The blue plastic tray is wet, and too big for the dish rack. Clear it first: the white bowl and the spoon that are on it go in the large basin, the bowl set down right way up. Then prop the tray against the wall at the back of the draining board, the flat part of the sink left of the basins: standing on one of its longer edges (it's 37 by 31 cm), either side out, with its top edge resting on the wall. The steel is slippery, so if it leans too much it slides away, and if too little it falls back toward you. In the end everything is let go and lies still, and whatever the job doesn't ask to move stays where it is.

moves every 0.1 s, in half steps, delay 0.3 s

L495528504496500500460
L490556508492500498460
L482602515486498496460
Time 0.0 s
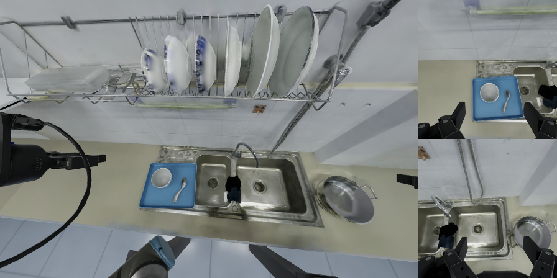C558 R629587270506587548599500489087 L408585288503588548600501492088

L477624519484498495470
L473644521482498496486
L474644519483498494494
L474644519483498494500
L474646519483498494500
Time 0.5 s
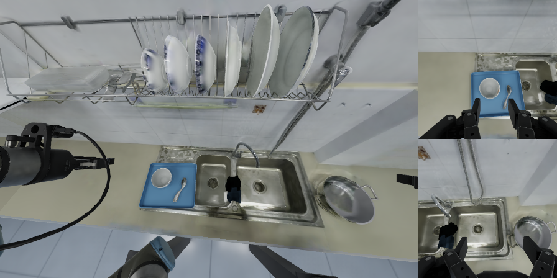C558 R629587270506587548599500489087 L405603291505591540600498493044

L473646521482498496500
L474646519480498495500
L474646519480498495500
L474646519480498495500
L475644522482498496500
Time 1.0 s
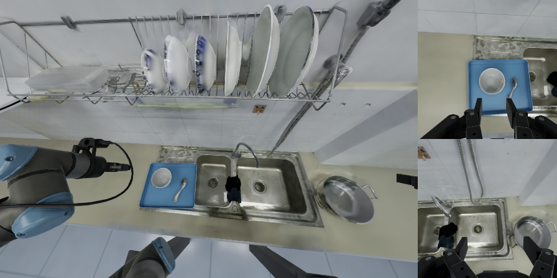C558 R629587270506587548599500489087 L399636296508596527600493495041

L475644522482498496500
L474646519483498494500
L475646518481498493500
L478646517483498494500
L480642518483498497500
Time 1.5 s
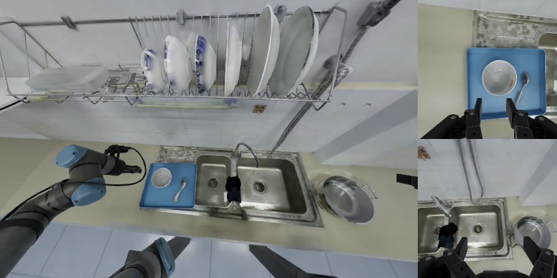C558 R629587270506587548599500489087 L393669301512599513599489498041

L492630514489498498500
L499620509492500498500
L507592504
L507572500
L504534500
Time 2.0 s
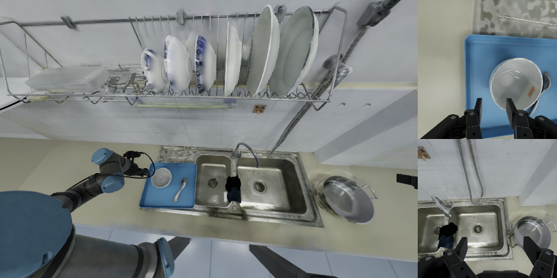C558 R629587270506587548599500489087 L389701304515599501599485501041

L503516499
hold
hold
hold
hold
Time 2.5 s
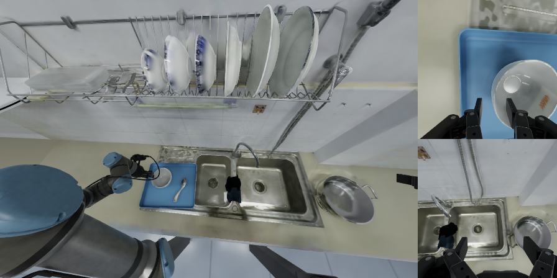C558 R629587270506587548599500489087 L390712304516599500599484501041

L505520499
L511542497499498502500
L515560498
L513560498
L508548498
L507536497
L504518498500500500460
L503508499500500500460
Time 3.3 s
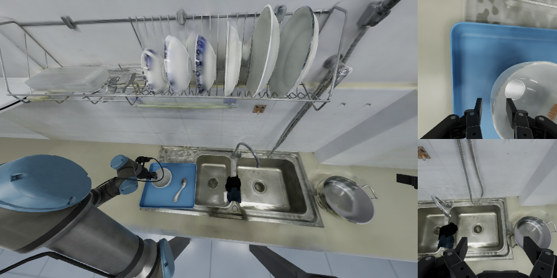C558 R629587270506587548599500489087 L392722304515599500599485502041

L502498501500500500462
L503496499500500500478
L500496500500500500493
hold
hold
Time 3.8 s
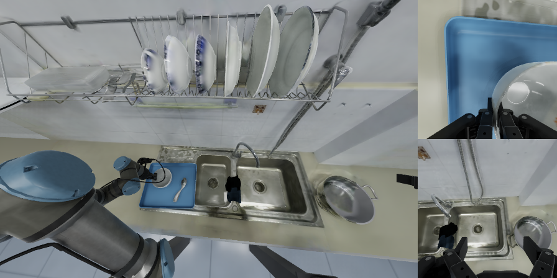C558 R629587270506587548599500489087 L393725304515599500599485502006

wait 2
L502474501
L506450501
L512420500
L515410498
L513422498
L509444501
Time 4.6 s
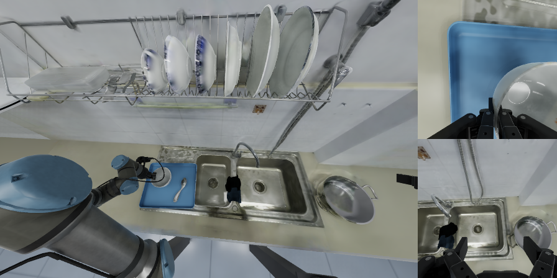C558 R629587270506587548599500489087 L394719304515599500599485502005

L504476500
L502488501
hold
hold
L531502491
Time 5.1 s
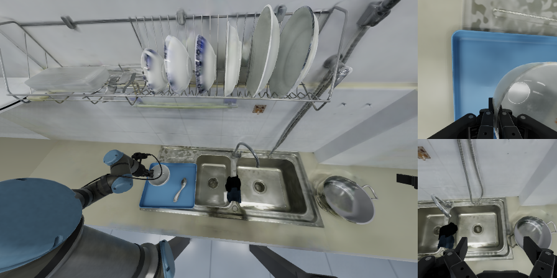C558 R629587270506587548599500489087 L395705304515599500599485502005

L561502481
L607502467
L630500460
L650500453498500499496
L651500452
L651502452497500498496
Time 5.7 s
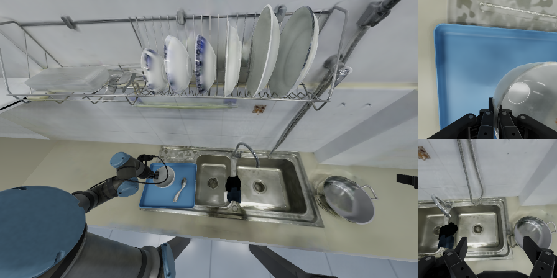C558 R629587270506587548599500489087 L408706300515599500599485502005

L652502450
L651502452
L651502452498502499496
L651502452
L650502451
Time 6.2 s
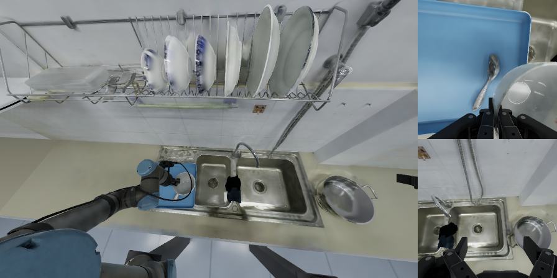C558 R629587270506587548599500489087 L442706289516599498599484502005

L650502453498500499496
L653502457
L654502463
L655504465498500499496
L655504473
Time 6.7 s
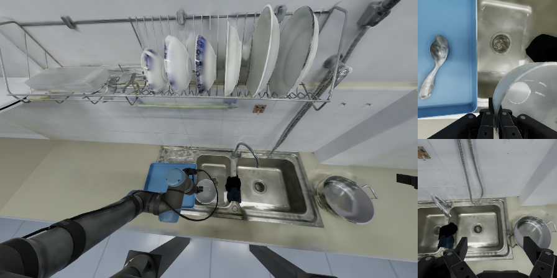C558 R629587270506587548599500489087 L476706278516599496599484502005

L657506476
L658506484
L658506486498500499496
L656506494
L658506498
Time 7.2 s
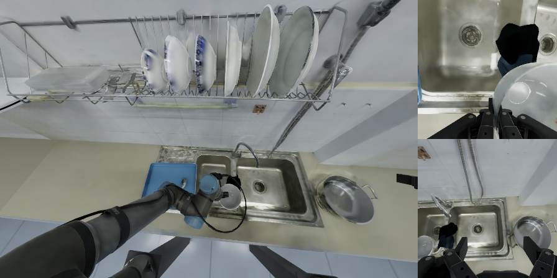C558 R629587270506587548599500489087 L511707272517598496599483502005

L658508505
L656508509
L655510515
L656510518
L656514520
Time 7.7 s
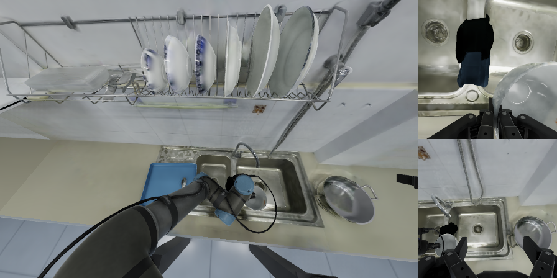C558 R629587270506587548599500489087 L547708271517598495598483502005

L656516520
L647540520
L638562519
L608602514
L586626513
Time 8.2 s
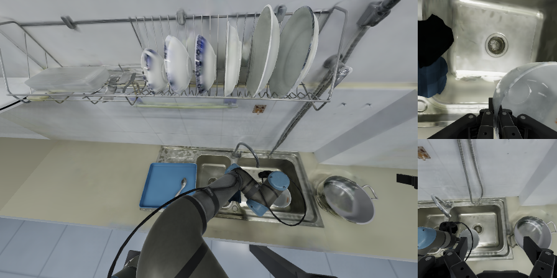C558 R629587270506587548599500489087 L582710276517598495598483502005

L547650508
L528656508
L505660503
L503660502
L500642500
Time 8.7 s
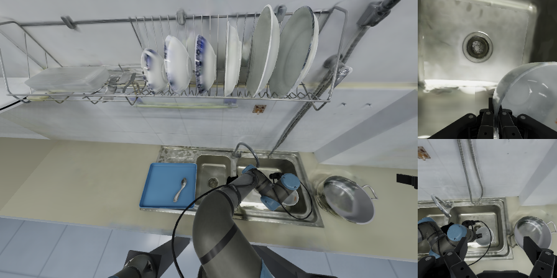C558 R629587270506587548599500489087 L603735279517598495598483502005

L501624503
L499586502
L499564502
L498544499
L500542500
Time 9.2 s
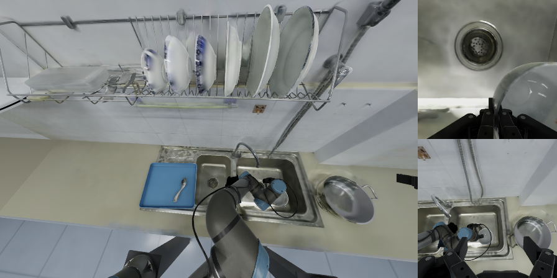C558 R629587270506587548599500489087 L604766280517598495599483502005

L500526500
L500514500
hold
hold
L498502499498500499530
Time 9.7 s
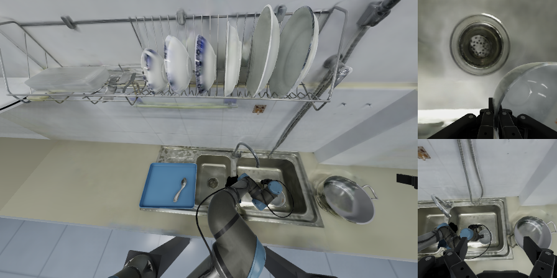C558 R629587270506587548599500489087 L604775280517598495599483502005

L500500500498500499530
L500500500500500500529
L498500499500500500516
hold
hold
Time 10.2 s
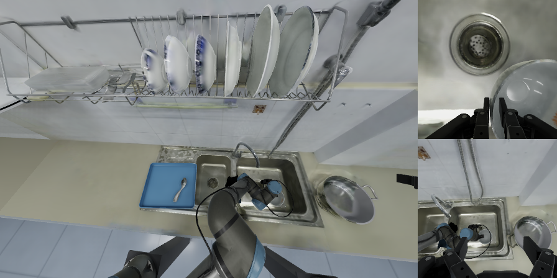C558 R629587270506587548599500489087 L604775280518598494598482502024

hold
hold
L496470502
L491440504
L487390499501500505500
L487364494502500508500
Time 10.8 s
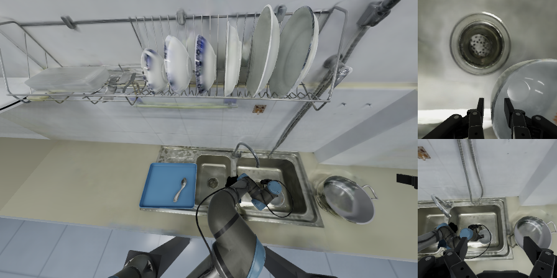C558 R629587270506587548599500489087 L603775280518598494598482502035

L492344486503500514500
L495346481505500515500
L489346477507500516500
L477346477505500515500
L442364476503500514500
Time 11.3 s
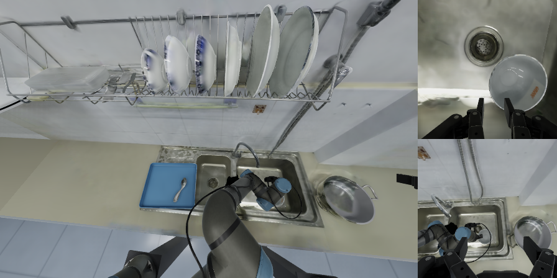C558 R629587270506587548599500489087 L601749279512599496599488502035

L413380477502500513500
L374420480502500508500
L359446485
L347478486
L346486488
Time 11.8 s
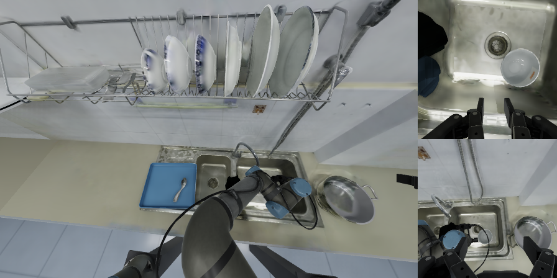C558 R629587270506587548599500489087 L589719273501600499600499501035

L343490489
L345490490
L345490490
L345492490
L344492491502502501500
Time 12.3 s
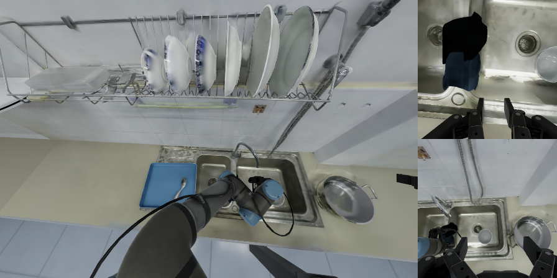C558 R629587270506587548599500489087 L554713270500600499600500501035

L344492494502504501500
L345494501500508500500
L345494508500512500500
L346498518500518500500
L345498523500520500500
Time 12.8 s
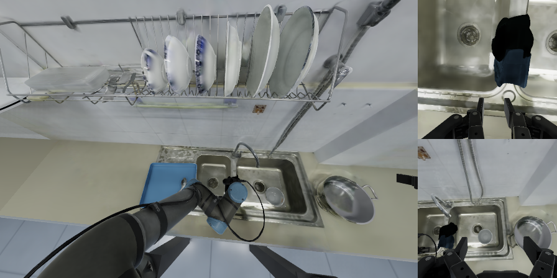C558 R629587270506587548599500489087 L519711268499600500600501500035

L347502531500526500500
L347502536500528500500
L351504545500534500500
L352504550500534500500
L353508553500538500500
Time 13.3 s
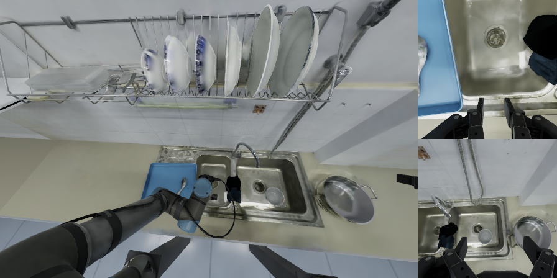C558 R629587270506587548599500489087 L484711273499600500599500484035

L353508553500538500500
L375538543500532500500
L397566535500526500500
L443580517500514500500
L471570508500508500500
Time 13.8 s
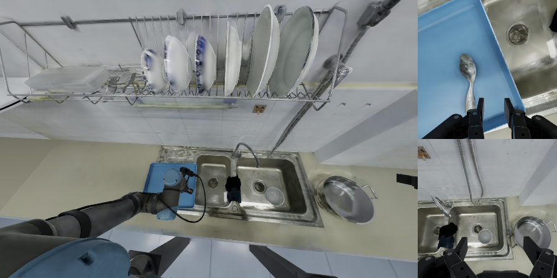C558 R629587270506587548599500489087 L451712285499600500590500457035

L499540502
L499518502
hold
hold
L500516500498500499494
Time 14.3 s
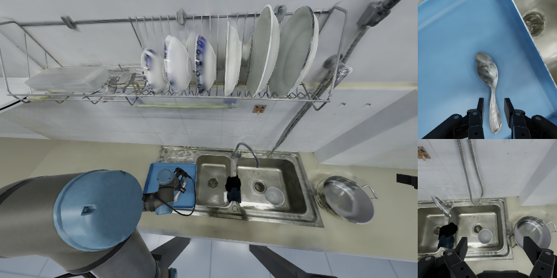C558 R629587270506587548599500489087 L440726288499600500586501449035

L498532499498500499494
L498546499498500499495
L498548499
L500540500
L498534499
L500518500
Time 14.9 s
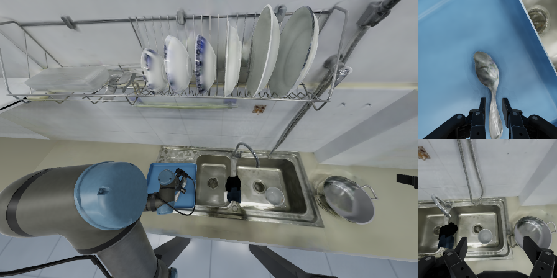C558 R629587270506587548599500489087 L440731288500600499586500449029

L500510500
L502502501500500500472
L500502500500500500472
L501498498500500500474
L501494498500500500486
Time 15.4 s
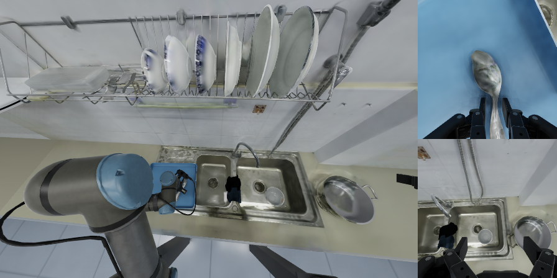C558 R629587270506587548599500489087 L440736288500600499586500449028

L501494498500500500486
L500496500500500500486
hold
hold
L503472499
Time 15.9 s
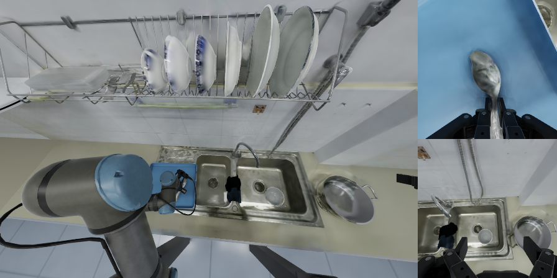C558 R629587270506587548599500489087 L440736288500600499586500449015

L507446500
L512410500
L513396498
L510408499
L507436500
L504472500
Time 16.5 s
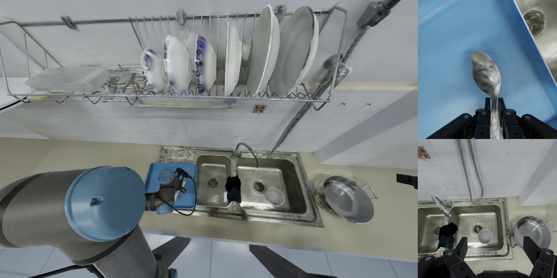C558 R629587270506587548599500489087 L441725288500600499586500449015

L502488501
hold
hold
hold
L530500490500504500490
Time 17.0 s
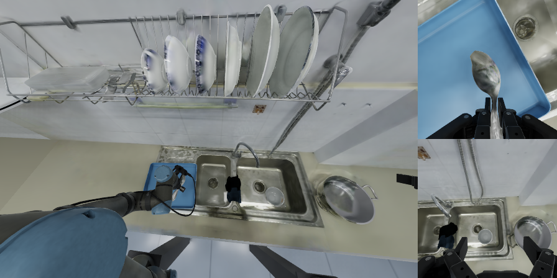C558 R629587270506587548599500489087 L442715288500600499586500449015

L559500480501508498490
L606500464501516498490
L629500457500520500490
L650502453500524500490
L649502455500524500490
L652504459500526500490
L653502460500526500490
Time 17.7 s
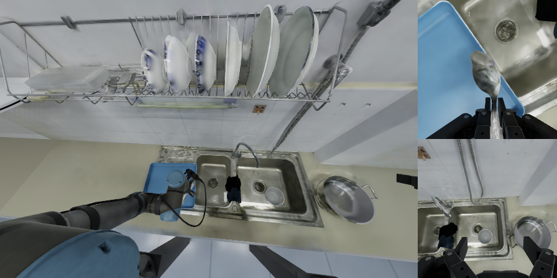C558 R629587270506587548599500489087 L461715282500600500580500441015

L655504468500526500490
L655504473500526500490
L657506481500526500490
L655506484500526500490
L655506492500526500490
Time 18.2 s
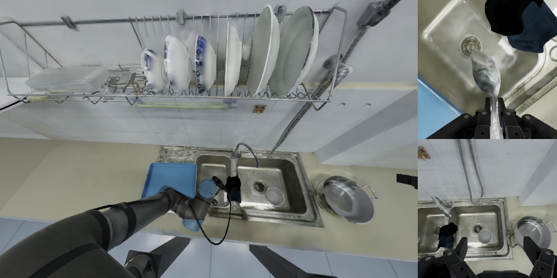C558 R629587270506587548599500489087 L496715273500600500567500426015

L657506495500528500490
L659506501499528502490
L657506504499528502490
L656508509500528500490
L655510510500528500490
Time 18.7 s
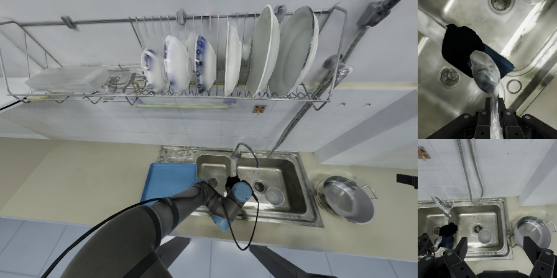C558 R629587270506587548599500489087 L531716271501600500550500413015

L646536514500526500490
L636562519500524500490
L593606528500518500490
L559632534499510502490
L519652535
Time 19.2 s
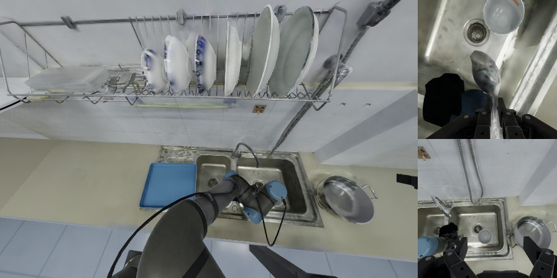C558 R629587270506587548599500489087 L566720274500600500530500405014

L509654538
L501656533
L502656532
L501648522
L500640519
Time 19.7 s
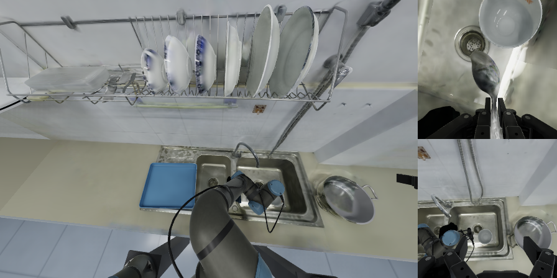C558 R629587270506587548599500489087 L577750281500600499524499403014

L498608511
L496578507
L498548503
L499542502
L500526500
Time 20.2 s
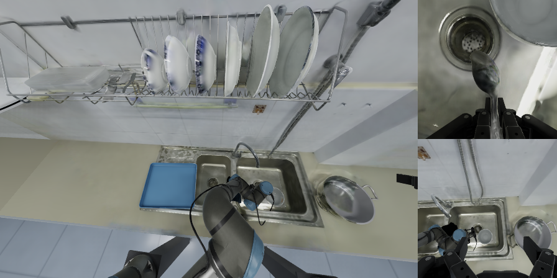C558 R629587270506587548599500489087 L577780285500600499524499403014

L498512499
hold
hold
L498502499500502500515
L498502499500502500515
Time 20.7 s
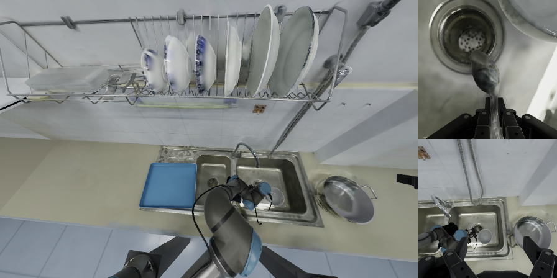C558 R629587270506587548599500489087 L577786286500600499524499403014

L498502499500500500515
L498502499500500500506
hold
hold
hold
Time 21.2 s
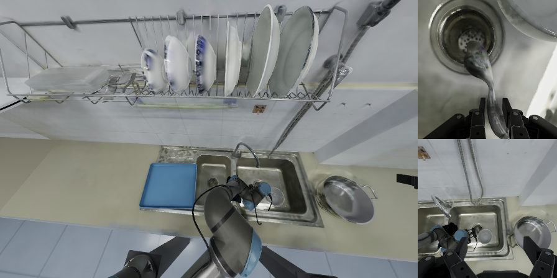C558 R629587270506587548599500489087 L577786286500600500524500403029

hold
L499470497
L500440496
L501388491
L505360489
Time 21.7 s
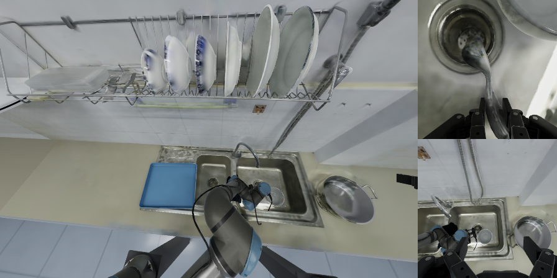C558 R629587270506587548599500489087 L577786285500600499524499403029

L503340483
L503342480
L502340473
L501342468
L489346465501496498500
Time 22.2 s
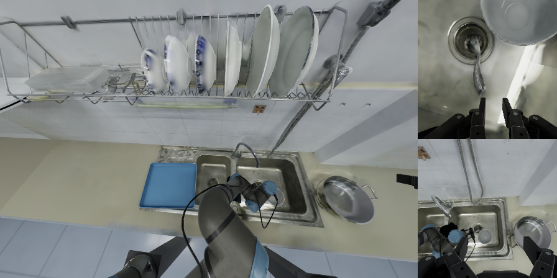C558 R629587270506587548599500489087 L576761283500600499524499403029

L475348464501494498500
L433374468500486500500
L400398472500480500500
L366442482500470500500
L357464488501468498500
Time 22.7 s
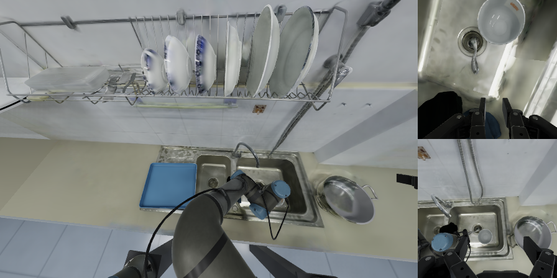C558 R629587270506587548599500489087 L572727275500600500526500404029

L350482493500466500500
L349482494500468500500
L347484501500472500500
L348484508501476498500
L350486519498482499500
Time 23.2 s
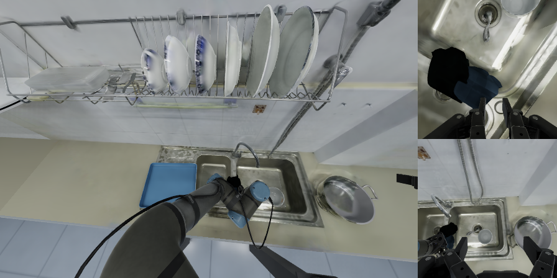C558 R629587270506587548599500489087 L542716271499600499547499412029

L352486527497486498500
L355488543493494496500
L356488552493500496500
L363488567491510495500
L365488572490514497500
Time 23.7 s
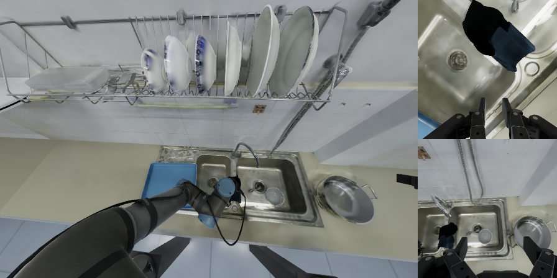C558 R629587270506587548599500489087 L507714274500600497561498421029

L372490583489522495500
L377490591489526495500
L384490602488532493500
L385492601487532494500
L384494602487532494500
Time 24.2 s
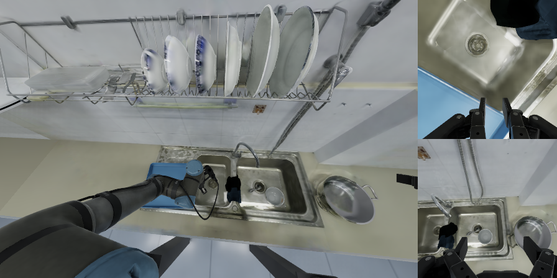C558 R629587270506587548599500489087 L476712290502599489553489416029

L384494602487532494500
L384492602488532493500
L384492602487534494500
L382492601487534494500
L381494603487534494500
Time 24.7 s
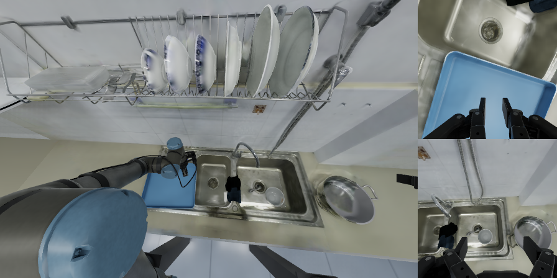C558 R629587270506587548599500489087 L450710312503598478530478407029

L397520592489528495500
L413546581490524497500
L451566550495514497500
L475562529498506499500
L498538508
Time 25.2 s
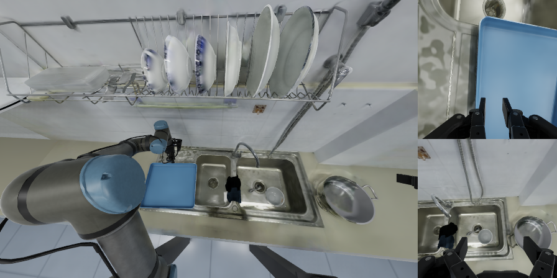C558 R629587270506587548599500489087 L424712334500595468505468405029

L499514506
hold
hold
hold
hold
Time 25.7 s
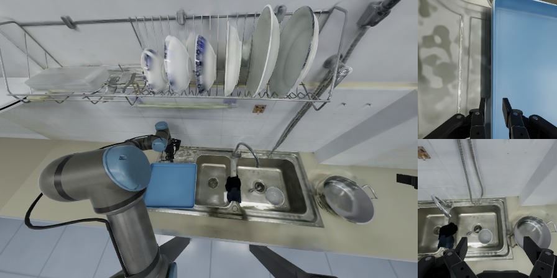C558 R629587270506587548599500489087 L420721339500594466501466406029

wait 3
L503520495498502503500
L506544487496502507500
L506564478496502507500
L502568473
L500556477
L498544480
L497524489
L498514492
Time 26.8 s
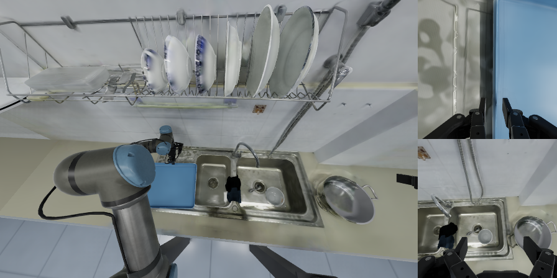C558 R629587270506587548599500489087 L421731336496594465501465406029

L499506497499500502471
L499504497499500502471
L499500497499500502473
L501496498498500499489
L501496498500500500493
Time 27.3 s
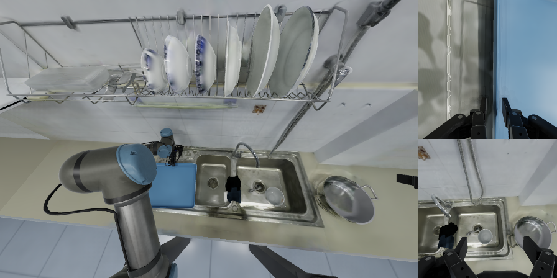C558 R629587270506587548599500489087 L420735335496594465501465406019

L500496500500502500493
L499498502502500501493
hold
hold
hold
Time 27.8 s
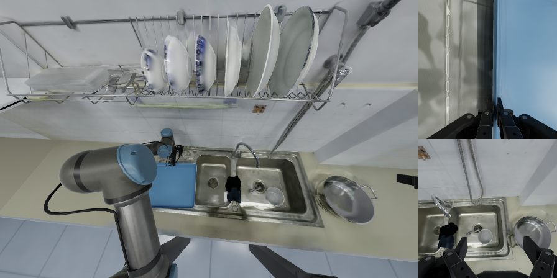C558 R629587270506587548599500489087 L420734334495593465501464407008

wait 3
L499476497507502500493
L501452494517502499493
L503412488531502500493
L504392486538500500493
L504382482538502500493
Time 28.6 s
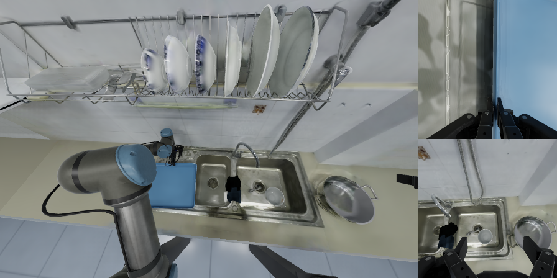C558 R629587270506587548599500489087 L420732334495594467500467406008

L503390480533502499493
L502420485523502500493
L502444489516500500493
L500478496507500500493
L499490497
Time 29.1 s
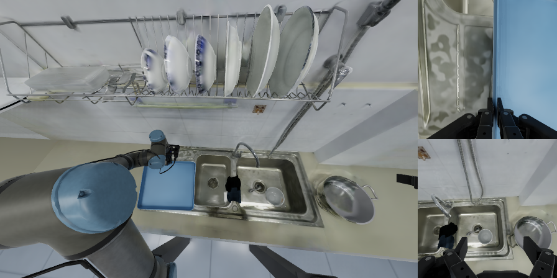C558 R629587270506587548599500489087 L421709331495600493499493400008

hold
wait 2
L499478509510500499493
L500454519520502498493
L501412533538504500493
L501392540548504499493
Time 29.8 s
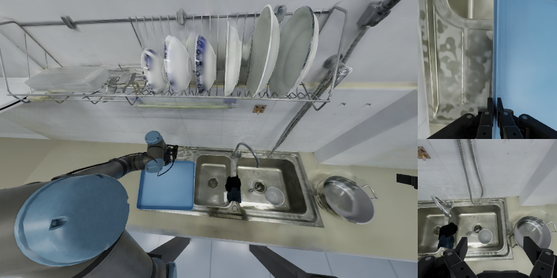C558 R629587270506587548599500489087 L421704330495600499499498400008

L501378548557504499493
L500384549557504499493
L503392553557506499493
L502400555556506497493
L501412559556506497493
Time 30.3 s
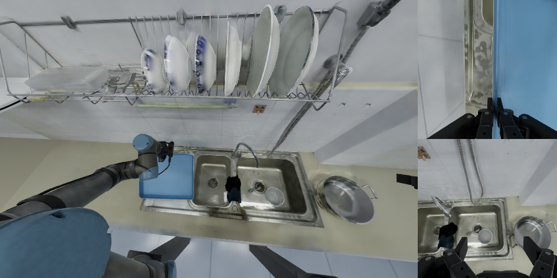C558 R629587270506587548599500489087 L422683338496595531496531405008

L501420559558504498493
L502432567558504498493
L502440569556506497493
L501460578549506497493
L502472585544506497493
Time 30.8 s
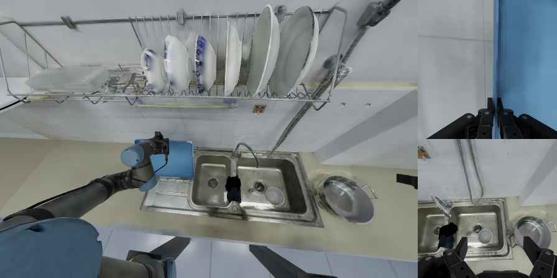C558 R629587270506587548599500489087 L422662351500572569494569428008

L503498572527504498493
L503512553517502499493
L502524534
L502528532
L502526527
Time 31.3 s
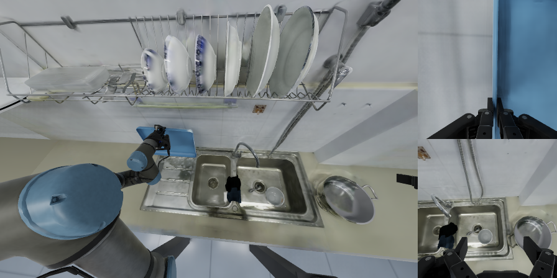C558 R629587270506587548599500489087 L423655368505545589493589455008

L502526524
L502514515
L502506508
hold
hold
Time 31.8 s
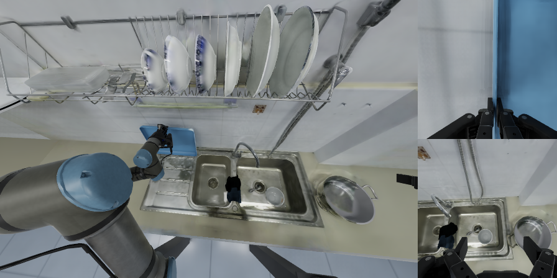C558 R629587270506587548599500489087 L423661374504544590493590456008

hold
L500500500500500500517
L500500500500500500517
L500500500500500500517
L500500500500500500506
hold
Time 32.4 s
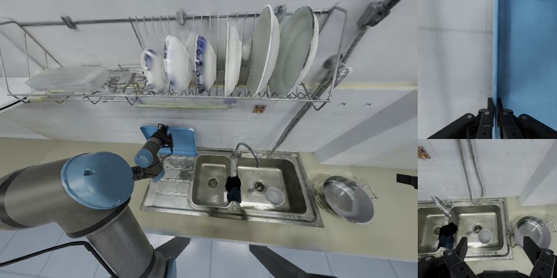C558 R629587270506587548599500489087 L423661374504544590493590457013

hold
L498492480
L498482461
L497470440
L497464432
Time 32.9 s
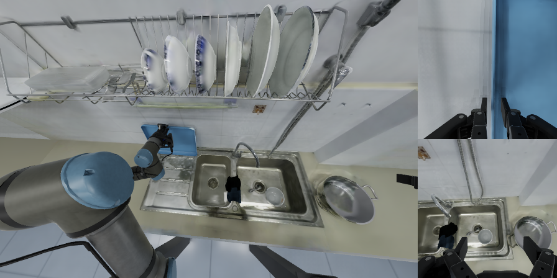C558 R629587270506587548599500489087 L423661374504544590493590457025

L495452405
L494442384
L494436372
L493438376
L495454408
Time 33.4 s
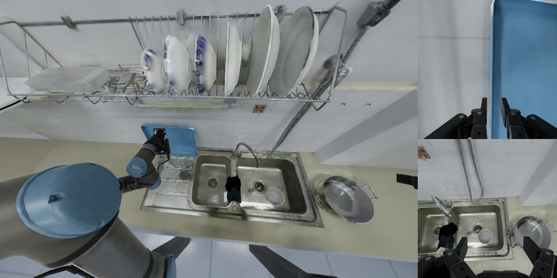C558 R629587270506587548599500489087 L422654359504544590493590456025

L496468434
L499486471
L499494486
hold
hold
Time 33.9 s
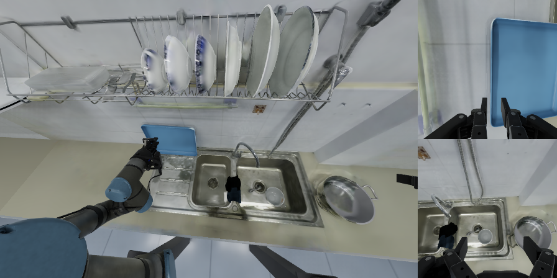C558 R629587270506587548599500489087 L421643337504544590493590457025

hold
hold
hold
hold
hold
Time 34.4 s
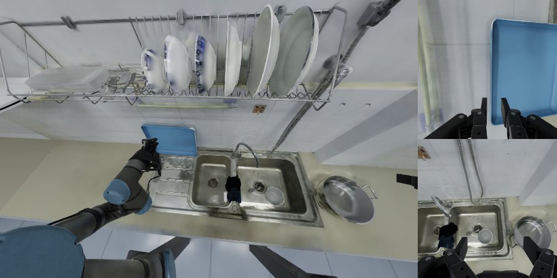C558 R629587270506587548599500489087 L421643336504544590493590457025

hold
hold
hold
hold
hold
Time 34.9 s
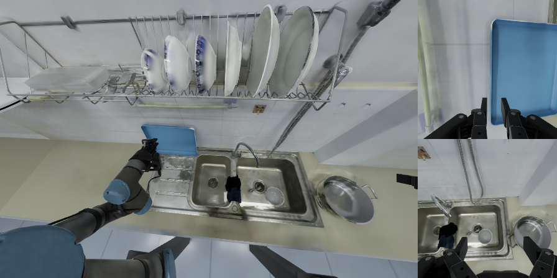C558 R629587270506587548599500489087 L421643336504544590493590457025

done
